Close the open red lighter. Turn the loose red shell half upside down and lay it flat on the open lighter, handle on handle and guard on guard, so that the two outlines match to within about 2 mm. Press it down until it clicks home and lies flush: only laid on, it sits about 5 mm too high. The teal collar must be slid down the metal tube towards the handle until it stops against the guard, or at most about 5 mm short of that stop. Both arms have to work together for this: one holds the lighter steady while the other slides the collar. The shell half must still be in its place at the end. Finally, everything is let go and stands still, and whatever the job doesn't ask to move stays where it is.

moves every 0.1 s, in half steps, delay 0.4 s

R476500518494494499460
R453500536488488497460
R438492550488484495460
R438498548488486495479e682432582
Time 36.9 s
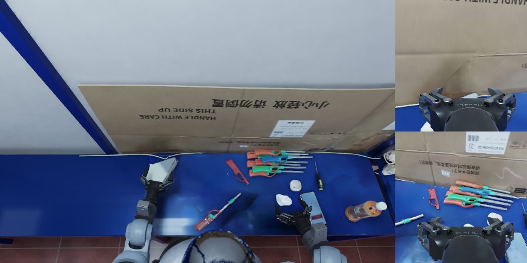C563 R591773306482560578597499524103e587725161 L457771342518527595598499481104e438749180

R436508544485484493492e705394612
R437520534483482491500
R443520537483484493500
R445522541485486493500e602440660
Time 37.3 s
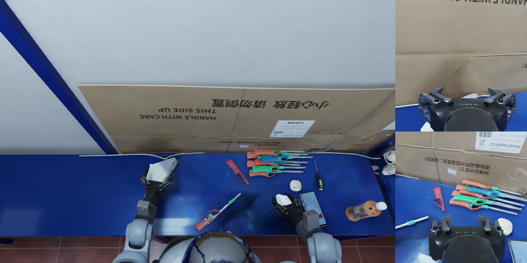C563 R581772315478567571595499530057e605723173 L457771342518527595598499481104e438749180

R452524542487486491500
R451528540487486493500
R454528546487486493500e527486642
R460526546489488493500e516484633
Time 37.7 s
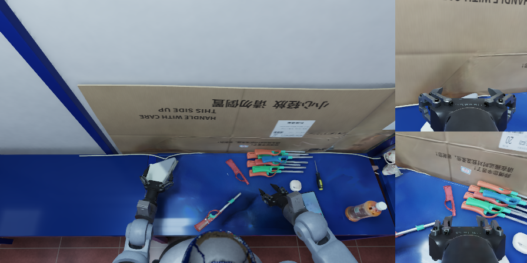C563 R568777322474576560591500540055e634708199 L457771342518527595598499481104e438749180

R475518534493492493500e509478600
R479518532493494493500e504480590
R483516530495494494500
R482512526498494496500
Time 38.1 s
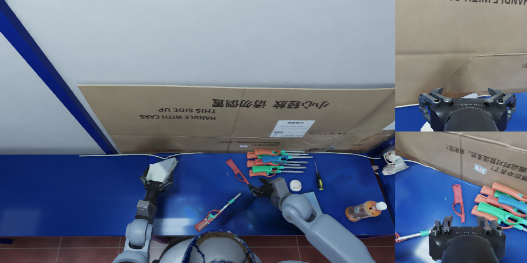C563 R558782328471581551588502548055e642704225 L457771342518527595598499481104e438749180

R483514518496496496500
R485510515496496498500
R489508513
R493508509498498498500
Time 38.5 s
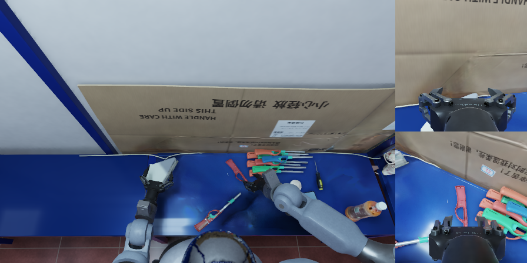C563 R554786333472584546585500552055e643702240 L457771342518527595598499481104e438749180

R490510505e496492528
R491506509498498498500
R491506509
R495504508498498498500
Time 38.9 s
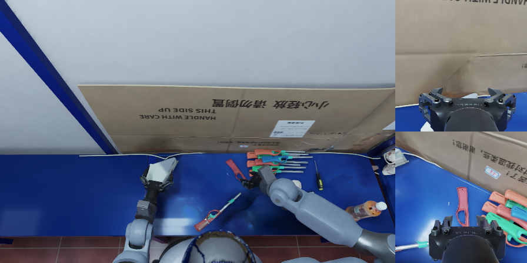C563 R552788335472586543584501554055e642701247 L457771342518527595598499481104e438749180

R498504502e499490514
hold
hold
hold
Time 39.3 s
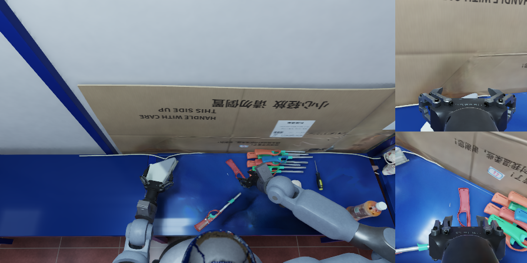C563 R550789336472587542584501555055e641701251 L457771342518527595598499481104e438749180

hold
R495520507500500500495
R491536513500500500495
R493542509
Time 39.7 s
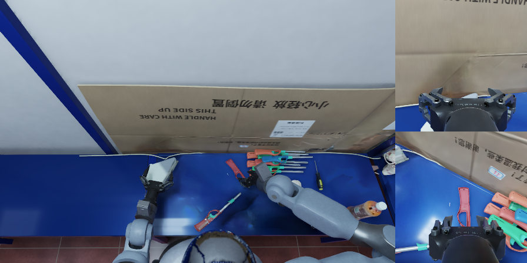C563 R550789336472587541584501555055e640700253 L457771342518527595598499481104e438749180

R495534507
R497526506e496490522
R496520504e496482522
R500512504
R500512500
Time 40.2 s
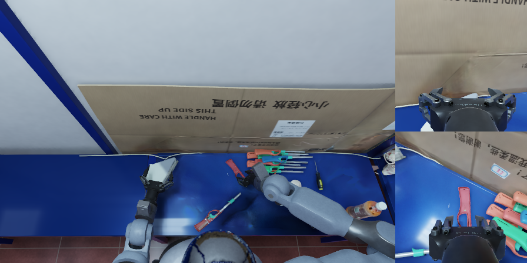C563 R549796339472587542584500555051e639702256 L457771342518527595598499481104e438749180

R500514500
R500516498e499488512
R500516498e497484514
R502508502
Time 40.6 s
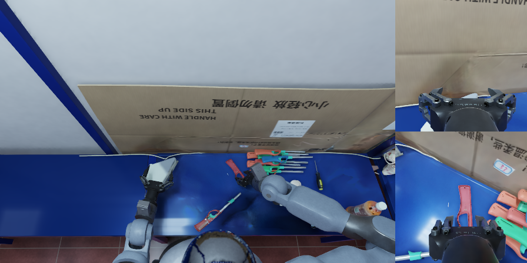C563 R548799339472587542584500555051e638701259 L457771342518527595598499481104e438749180

R500502500500500500475
R500498500500500500475
R500500500500500500481e501488508
R500500500500500500490e501488508
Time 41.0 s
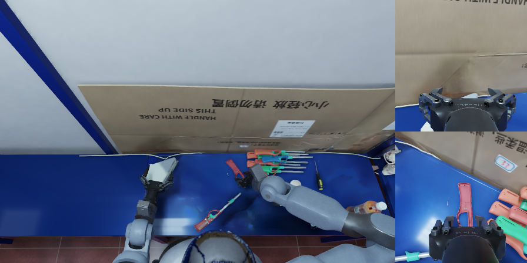C563 R548802339472587541584500555051e638700261 L457771342518527595598499481104e438749180

R500500500500500500490
R500500500500500500490
hold
R492474495514490499490 L500500500500500500460
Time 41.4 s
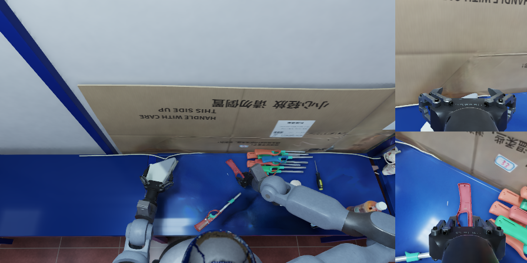C563 R548801339472587541584501555037e638699261 L457771342518527595598499481104e438749180

R483446491526480496490 L500500500500500500460
R474442482528474498490 L500500500500500500460e450490506
R471450485528474498490 L500500500500500500476e436488508
R476462484526476498490 L504502498500502502488
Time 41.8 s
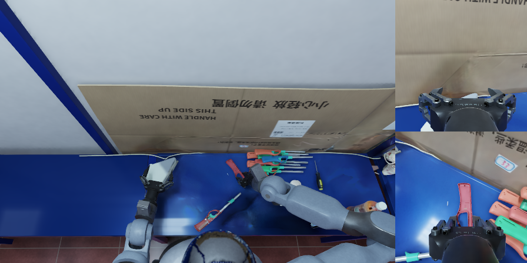C563 R548798340472584546581495558037e639697259 L457771342518527595598499481085e436748181

R475464484526476498490
R478470484528476498490
R476474482528474498490 Le449488511
R480480480526476496490 Le447488511
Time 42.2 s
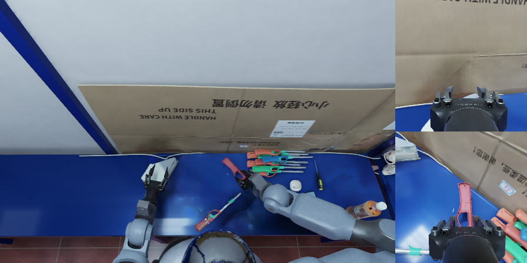C563 R543789338465575556570481569037e641695254 L457771342519527595598500481053e431747181

R478480482526476496490
R478482482526476498490
R480484484526476498490
R482488483526476496490 Le472494506
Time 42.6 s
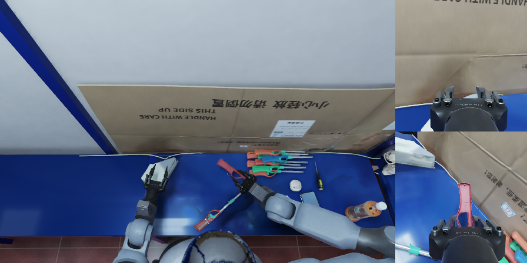C563 R539783337457563564556464574037e643693249 L457771342519526595598500481052e428747182

R483488485528476496490 Le472494506
R485490485528476496490
R487492487526478496490
R485492487526478496490
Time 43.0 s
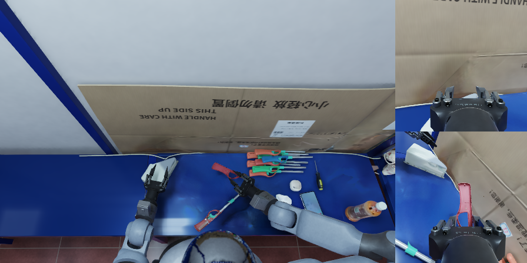C563 R534778334446551567541447574037e643692247 L457771342518526595598500481052e425746182

R483490487528476496490
R481492488528476496490 L507498489491512493500
R483494489528476496490 L514496477483524487500
R481494488526476496490e498514502 L514486475483530489500e431466510
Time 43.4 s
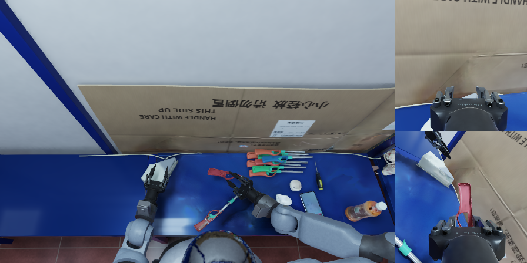C563 R530775332436538566527431567037e643692246 L457771342519527595598500481052e422745183

R483494487526476496490e498516502 L518484474485530487500e431468516
R481492490528476496490 L518488474483530487500
R483494491530476495490 L518490474483530487500
R481492492528476496490 L516490476483530487500
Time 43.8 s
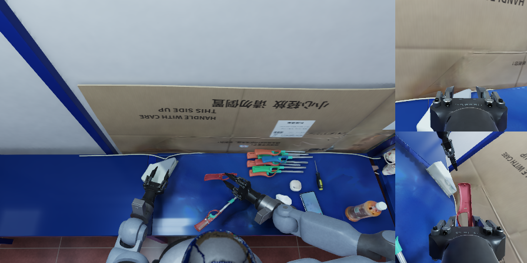C563 R526772329425527560513417554037e643694248 L460772338534534588594490468052e415742184

R483494491528476496490 L514494477483530487500
R481490492530476497490 L516494478483530489500e422460553
R483492493528476496490 L516496478483530489500e417452562
R481494494528476496490 L518498478483530487500
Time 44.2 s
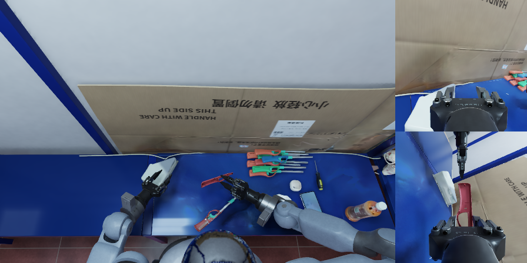C563 R521770326416518551502407537037e642697250 L465770332556540572583474450052e401735190

R482492496530476495490 L516500478481528488500
R481494494530476495490 L518498478481530488500e433446578
R484492495528476496490e489516517 L520496478483530487500e428434591
R481494494528476496490e489518517 L520502478481530490500
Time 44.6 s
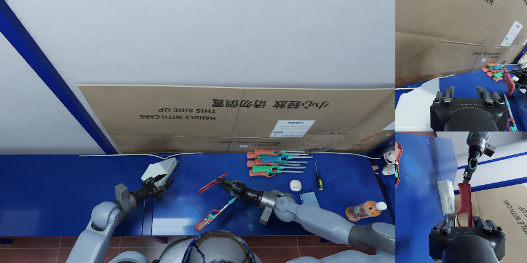C563 R517768324408511538495401516037e640699254 L469769327574541553567460437052e387727201

R481494494530478495490 L524502476481530488500
R481496490528476496490 L522500480483528487500e470468591
R481492494530476495490 L522500482481528488500e478478590
R482494496530476495490 L522502482481530488500
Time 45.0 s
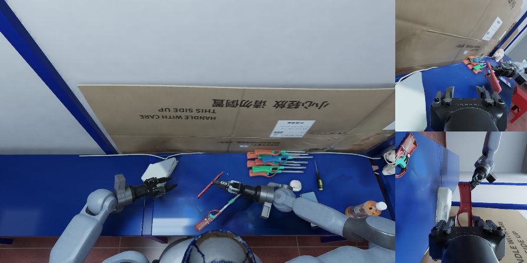C563 R512766321402507521491401490037e638702260 L475768320589538525545443431052e376718219

R482494496530476495490 L527500484483530487500
R484494495526478496490 L527498488485526487500e514530569
R486494497522482496490 L523496490487522489500e510514563
R488496497518484498490 L517500492489518493500
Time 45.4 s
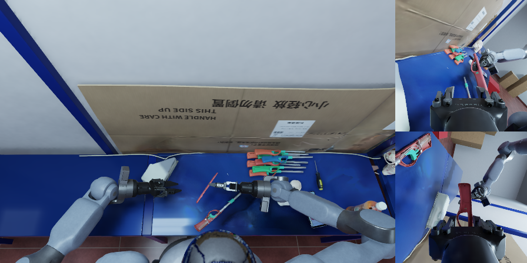C563 R508765319400508504491406468037e635704266 L481768314595531500523430433052e374718234

R490496499516488499490 L516500495492514495500
R494498501512492497490 L514500495493512495500
R496496500510492497490 L510500497496510496500e499490538
R494496499510492499490 L510500497496508496500e496480541
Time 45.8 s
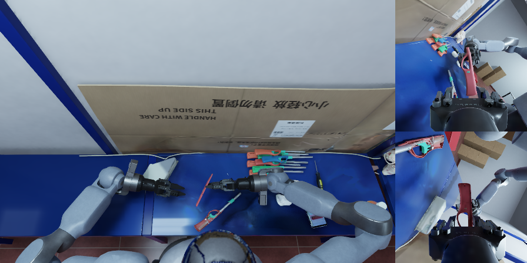C563 R505765317401509494495411455037e633704270 L486768311596524484509423437052e376723244

R494498499508492499490e495506507 L506502497496508498500
R494498499508492497490 L510500495494508497500
R496498500506496497490 L508500499496506496500
Le498486520
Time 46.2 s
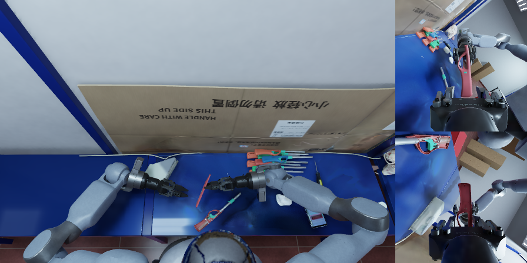C563 R504764317401511489497415447037e631704273 L488768310595520476501420440052e378725250

Le493480515
hold
hold
hold
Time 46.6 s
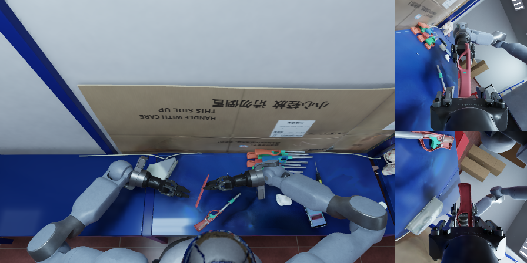C563 R503764316402512486498417444037e631705274 L490768309594516471496418443052e379725254

hold
hold
hold
hold
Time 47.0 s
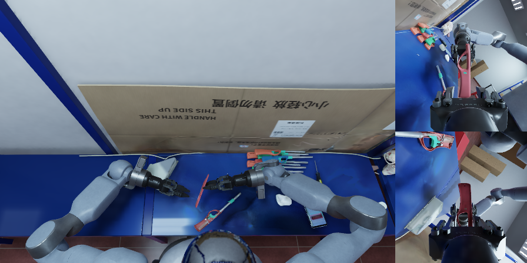C563 R503764317402513486498417444037e631704274 L490768309594516471497418443052e378723255

hold
L518500494500500500493
L531502489498500500493
L537500483498502498495
L531502485e498488518
L523500488e496480522
L511500493
L512498495
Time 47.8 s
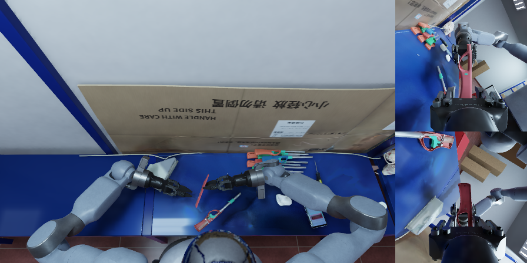C563 R503764317402513486497417444037e631704274 L495769308594517471497418443046e379723257

L514500495
L517498492e498486518
L517500490e498482520
L511500493
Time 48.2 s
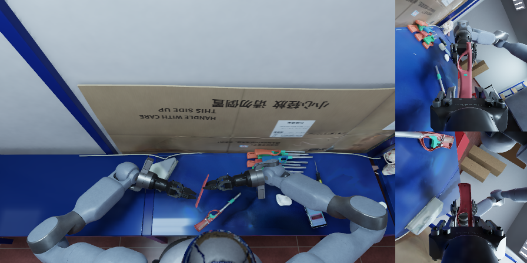C563 R503764317402513486497417444037e631704274 L497769307594517471498418443046e378722259

L508498495500502500473
L504498498500502500473
L502498498500500500481e497488510
L502498498500500500491e497488508
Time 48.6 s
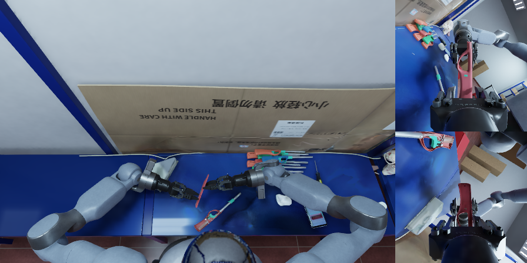C563 R503764317402513486497417444037e631704274 L500770306594517471497418443046e378720261

L502498498500502500491
L502498498500500500491
hold
hold
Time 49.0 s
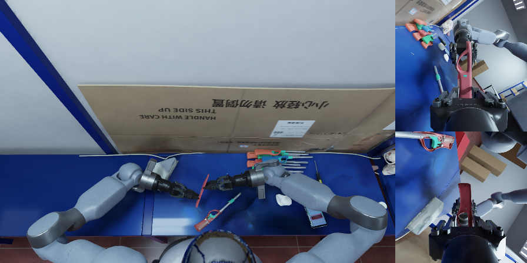C563 R503764317402513486497417444037e631704274 L500769306594517471497418443029e378719262

R500500500500500500519
R500500500500500502519
R524498504500500502515
R549496508500500500505 Le497486514
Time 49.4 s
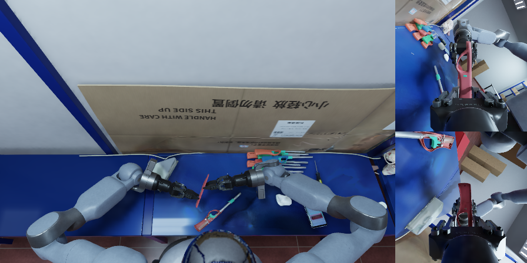C563 R503764317402513486497417444037e631704274 L500769306594517471497418443029e378719262

R559500513489508489500 L498502496505500516490e487464509
R555500513478514480500 L497504490511502531490
R547496506474516476500 L503496484513504535490
R542494502474516476500 L504496480511504535490
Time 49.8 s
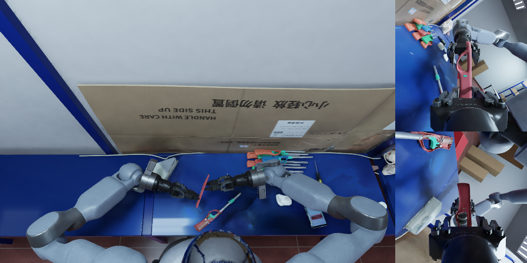C563 R509763317402513486497416445054e633702271 L500770306594519471499418443029e377716262

R540496498474516478500 L504496480511502533490
R538498499474516478500 L502500480513502533490
R536502497474514478480 L500504480513504535490
R534500497474514478480 L500506482511504537490e509390559
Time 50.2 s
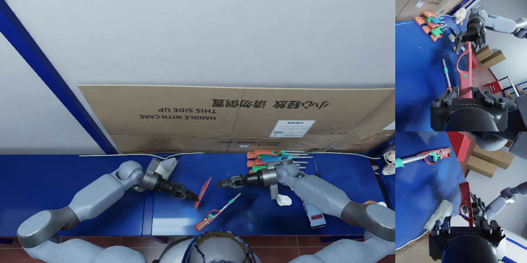C563 R518764319404526493479410461054e637696264 L499771304587542473517424438029e375708264

R532504497474516478485 L500508482511502537490
R532504495476516476500 L498510482513502537490
R530508493474514476500e500432504 L498514480513504535490
R528506496474514476500 L498516480511504535490
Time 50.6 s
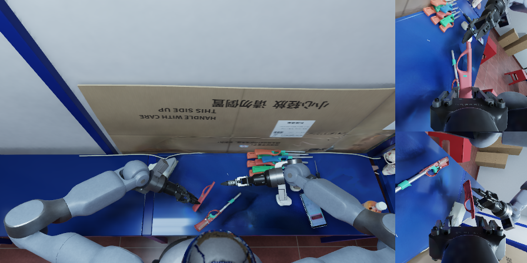C563 R526765319409542498459410486037e641688257 L499773301571567477537437431029e375689273

R526512494476514476500 L496520482511502537490e557436571
R524512494476514476500 L496522482511502537490
R521516492474516478500 L494526482511502537490
R520516494474516476500 L494530482511502537490e608434585
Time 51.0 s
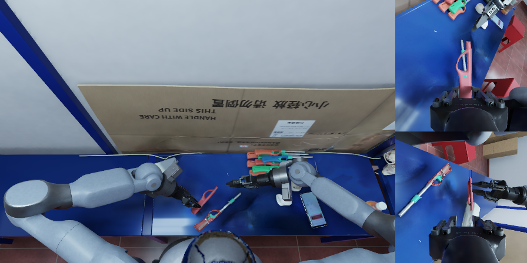C563 R533767318417556498444418509035e641680256 L499776298550585483551455426029e384675287

R517520492474514476500 L494534482511502535490e630430585
R516520495476514478500 L491536489513502537490
R517526492474516476500 L489542489511500539490
R515528491474516476500 L493544491511500537490
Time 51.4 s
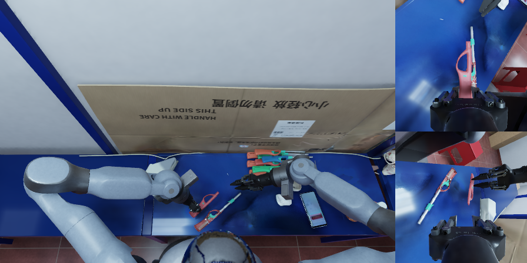C563 R537770316428569495434432531035e640673259 L499781295526596490559476423029e403665303

R511528493474514476500 L496530498508500521490
R513532493474516476500 L496510504503498508490
R512536495474516476500 L493502509
R509540493474516476500 L495502507
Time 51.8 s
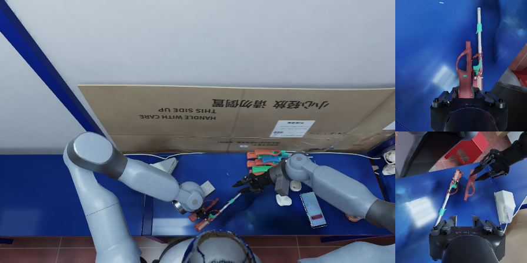C563 R540775314439578488429452551035e637668266 L498788292502600498561497421029e424659315

R507542493474514476500e471506553 L495502507
R507540493478512480500e474514544 L495502507
R500530498485510487500 L494502505
R500522500489508489500 L496500502
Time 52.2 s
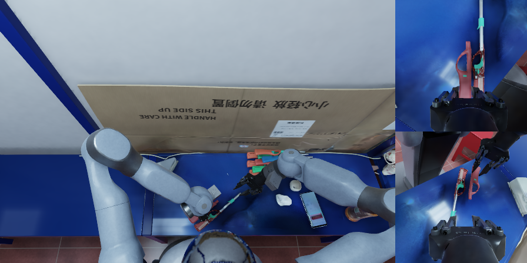C563 R542782312451584479429475566035e631665275 L498789292500600498561498421029e431659317

R500520500489506491500
R500518500491504493500
R502518500493504493500
R500500500500500500500
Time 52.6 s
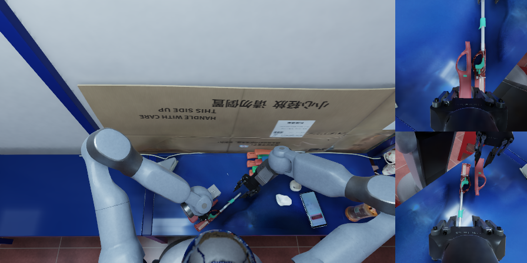C563 R542787311457586473432489573035e627666282 L498789292500600498562499421022e431659317

R500500500500500500500
hold
hold
hold
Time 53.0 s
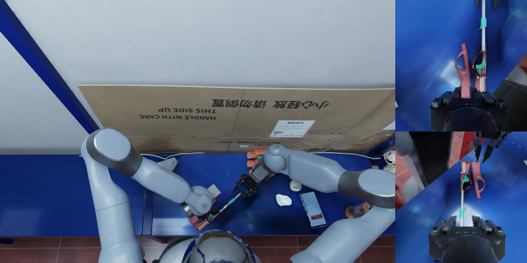C563 R542790310459586470433494574035e624667286 L498789292500600498562499422019e431659317

hold
hold
hold
L502510500500492500519
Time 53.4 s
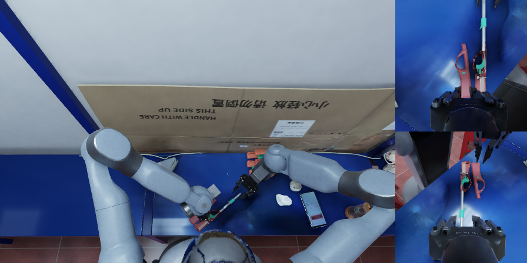C563 R542790311459586470433494574035e624667286 L498789292500600498562499422019e431659317

L504522500500484500519
L504532498500486500514
L504532500500490500505e491552509
L502528500500494500500e485554507
L504524498
L504512500500496498500
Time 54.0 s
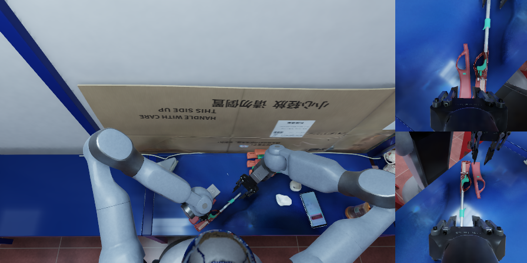C563 R542790311459586470433495574035e624667286 L498792292500600499568499427036e432662318

L502510502
L500514502e488530501
L500518500e486536501
L502518500
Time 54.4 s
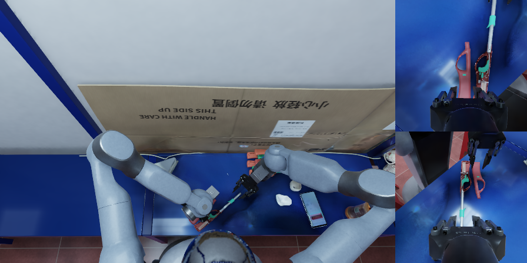C563 R542790311459586470433495574035e624667286 L498797292500600499570499429038e430670319

L504512502
L502506502500500500481
L502502500500500500481
L502502500500500500486e492514499
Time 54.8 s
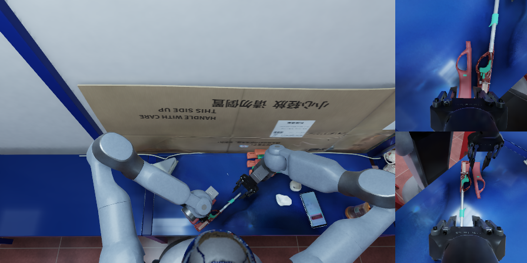C563 R542790311459586470433495574035e624667286 L498799292500600499571499429038e429673319

L502502500500500500491e492514499
L502502500498500500491
L500502500498500500491
L500476502500504500490
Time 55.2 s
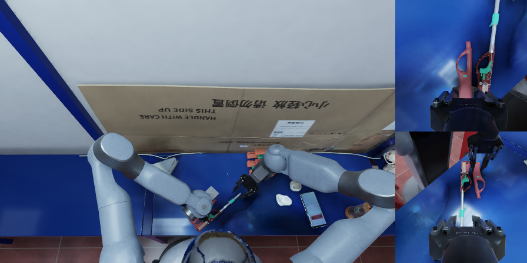C563 R542790311459586470433495574035e624667286 L498800292500600499571500429029e429675320

L500448502500508500490
L502438504502516498490
L500446504502522498490
L500470500500514500490
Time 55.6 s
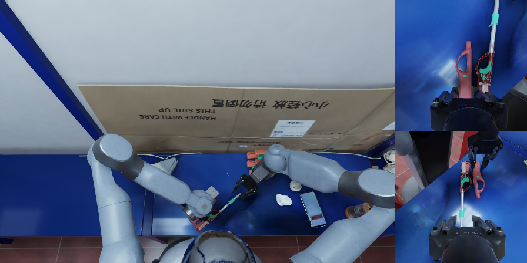C563 R542790311459586470433495574035e624667286 L498799292500600498570499429029e428674319

L502488502
hold
hold
hold
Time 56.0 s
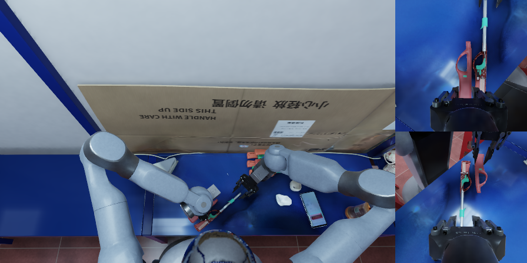C563 R542790311459586470433495574035e624667286 L498789292500600499562499422029e426667318

L517502482
L531506463
L525506466
L516514473
L516520476
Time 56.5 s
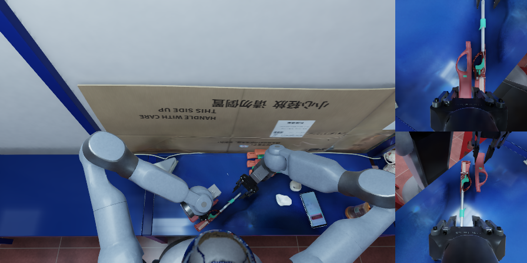C563 R542790311459586470433495574035e624667286 L499789292500600499562500422029e428667318

L518522476e515550509
L511516489e498548504
L505516493
L502516500
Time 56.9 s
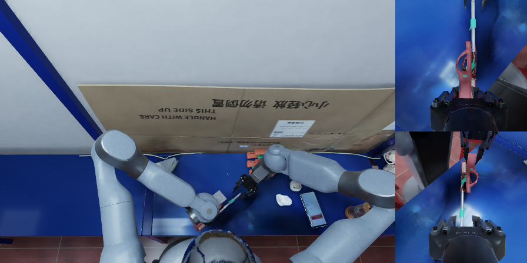C563 R542790311459586470433495574035e624667286 L504792285500600499562499421029e434672320

L500514500
L500512498e488530499
L502514498e486536497
L502510498
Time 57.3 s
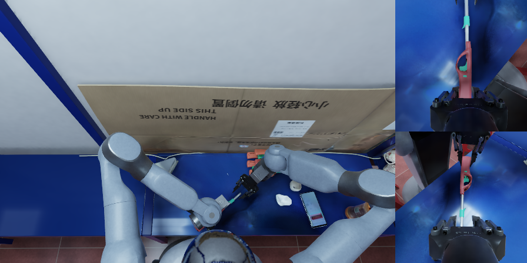C563 R542790311459586470433495574035e624667286 L505795284500600499562499421029e435679321

L502510502
L500514502
L500512500
L500506498e492516497
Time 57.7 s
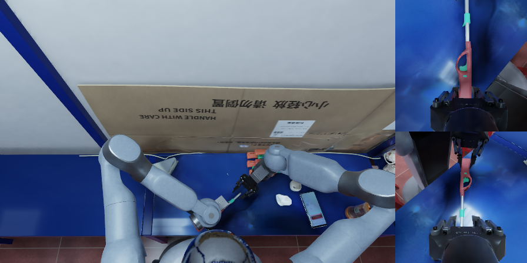C563 R542790311459586470433495574035e624667286 L505797284500600499562499421029e434682321

Le492514497
L500504498498500500514
L500504500498500500509
L500504500500500500506
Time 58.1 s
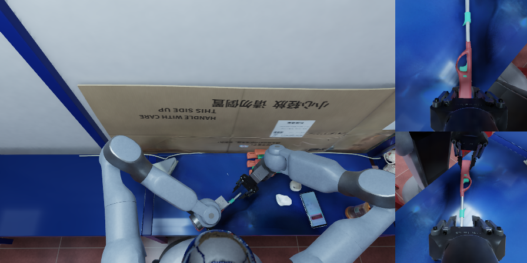C563 R542790311459586470433495574035e624667286 L505798284500600499562499421029e434684321

hold
hold
hold
hold
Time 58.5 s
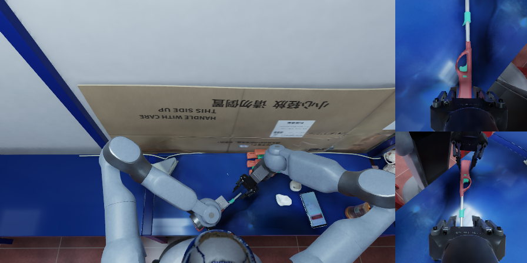C563 R542790311459586470433495574035e624667286 L505798284500600499562499421037e433685321

R493518493498502498494 L500502500
R489534487495504494494 L500504500
R488536483493504495495 L500504500
R491528487496502496500 L502504500
R495524490496502498500 L502504500
R495518492 L500504502e492512497
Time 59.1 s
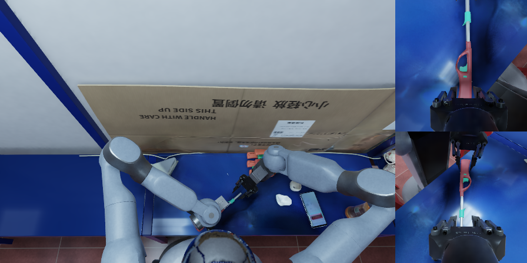C563 R541793309461587469434497575031e623668287 L505799284500600499561499421037e433686321

R500516498 L500502502500498500483e490512497
R500514500 L502502502500498498483
R500514500 L502500504500498498487
R500514498 L502500502500500500491
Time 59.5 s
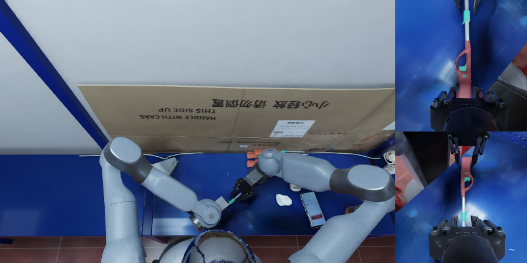C563 R540797307462586467435500576029e620670291 L505800284499600499561499421037e433686321

R500514500e504516500 L502500502500500500491
R502510500e504514498 L500500502500500500491
R500502502500502500479
R500498502500502498479
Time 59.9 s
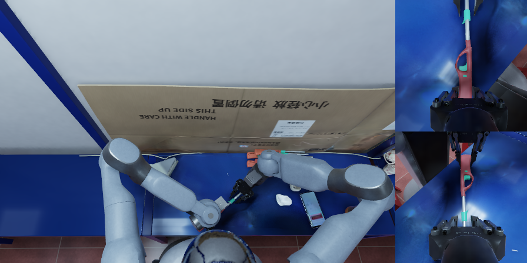C563 R539800307462586467436500576029e620672291 L505800284500600498562499421030e432688321

R500498502500500500485
R500498500500500500493
R500498500500500500493
R500498498500500500493
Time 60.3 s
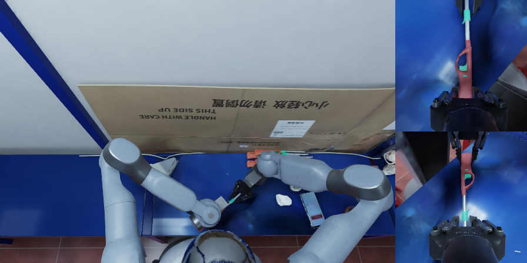C563 R540801307462586467436501577016e620674292 L505800283500600498561498421030e432688321

R485498487
R472498474
R463498467
R463500469
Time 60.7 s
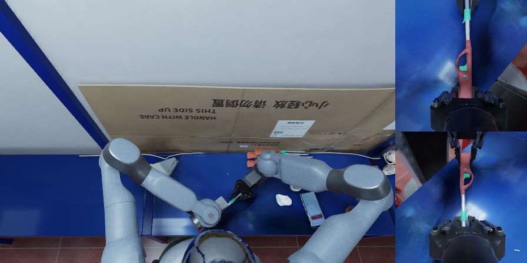C563 R539801307462587467436501577016e620673292 L505800284500600498561498421030e432688321

R474500476
R478500480
R480498482
R480498482
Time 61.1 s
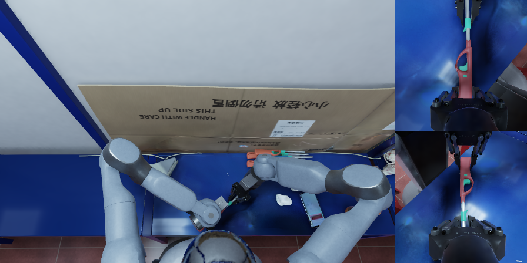C563 R534801303462587468436501577016e619674292 L505800284500600498561499421030e432688321

R484500483e502510500
R485500485e502512500
R491500491
R491498491
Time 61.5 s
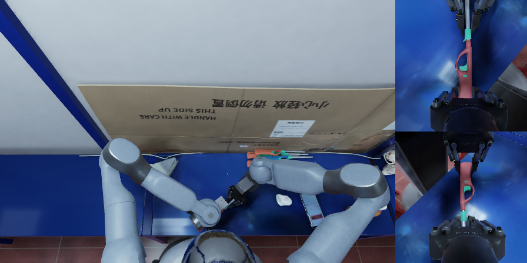C563 R531801300462587468436501577016e618674293 L505800284500600498561499421030e432688321

R491498489
R489500487
R491500491
R493500493
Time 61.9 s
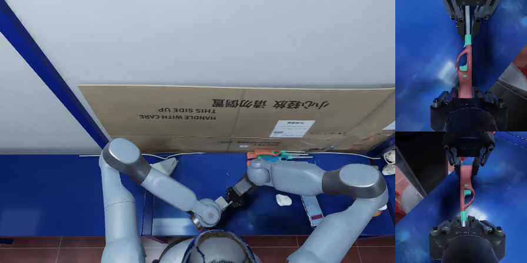C563 R529801298462587468436501577016e618675293 L505800284500600498561499421030e432688321

R498500496500500500514
R498500496500500500514
R498500496500500500512
hold
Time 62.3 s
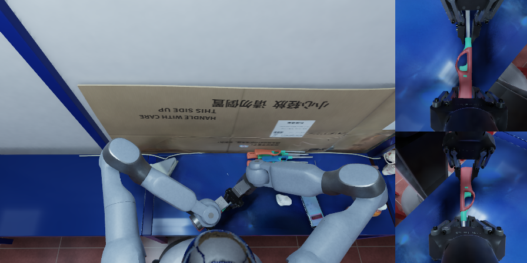C563 R528801298462587468436501577016e618675294 L505800284500600498561499421030e432688321

hold
hold
hold
R502470504 L502500500500500500521
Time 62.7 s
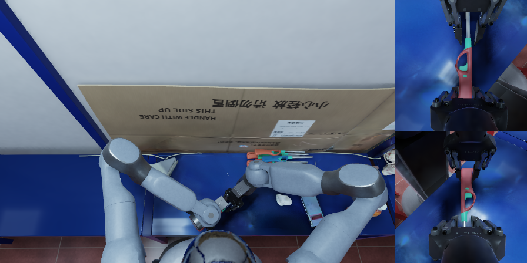C563 R528801297462587467436501577029e618675294 L505800284500600498561499421030e432688321

R505440506 L502500500500500500521
R505442510 L502498498500500500516
R509438511 L502462496500500500505
R517424515e533478459 L502426496
R522414526e536480453 L504406500
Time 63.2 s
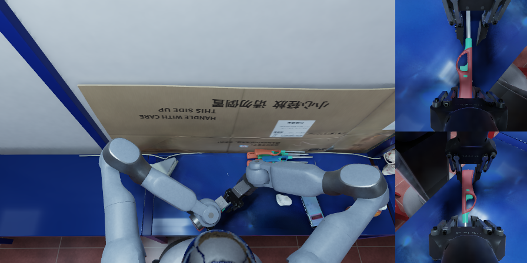C563 R528796297462587467436501577029e620673292 L505800284500600499562499421045e432686321

R525416528 L502406500
R514450519 L502430500
R503482512 L504456502
L500470496
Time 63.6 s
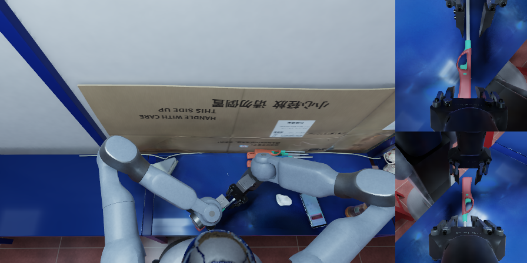C563 R532780300462587467436502577029e624667285 L505786284499600498562499422049e431679320

L500474498e499464494
L500480498e501464494
L500484498
L500488496
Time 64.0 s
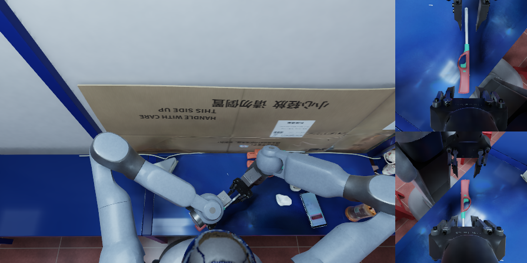C563 R533776302462587468436501577029e627665282 L505777284500600499562499422049e430671319

L502486496
L502486496
L499488492e484506495
L499494490e494494497
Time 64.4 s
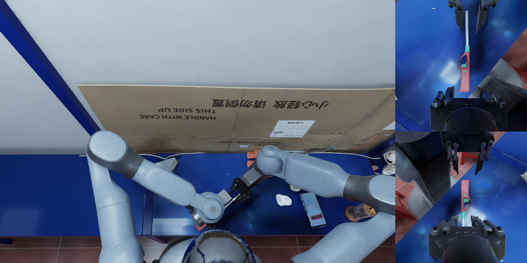C563 R533776302462587468436501577029e627665282 L505774285500600499562500422049e429668318

L499496494
L502498496
L502498496
hold
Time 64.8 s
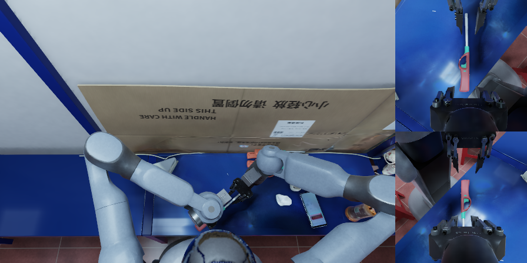C563 R533776302462587468436501577029e627665282 L505773285501600500562499421049e427669318

hold
hold
hold
hold
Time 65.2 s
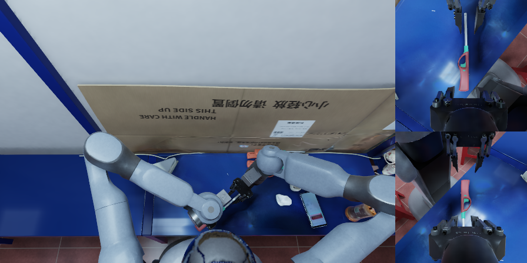C563 R533776302462587468436501577029e627665282 L505772284501600499561499421049e427669318

hold
hold
hold
hold
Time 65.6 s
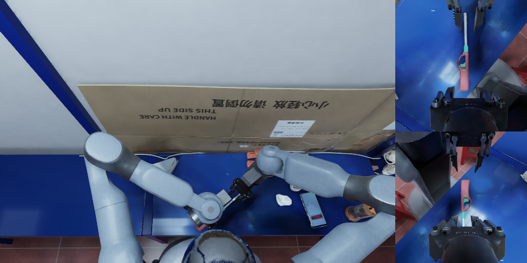C563 R533776302462587468436501577029e627665282 L505772284501600499561499421049e427669318

hold
hold
hold
hold
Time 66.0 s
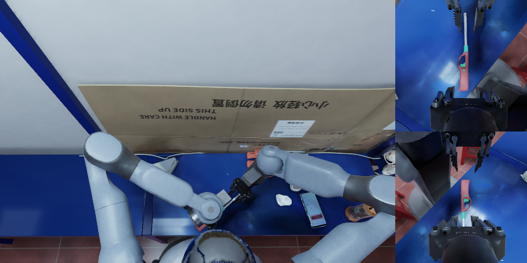C563 R533776302462587468436501577029e627665282 L505772284501600499561499421049e427669318

hold
hold
hold
hold
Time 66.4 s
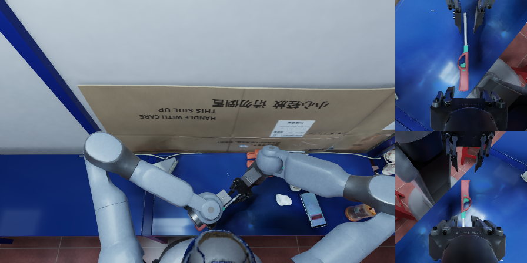C563 R533776302462587468436501577029e627665282 L505772284501600499561499421049e427669318

done
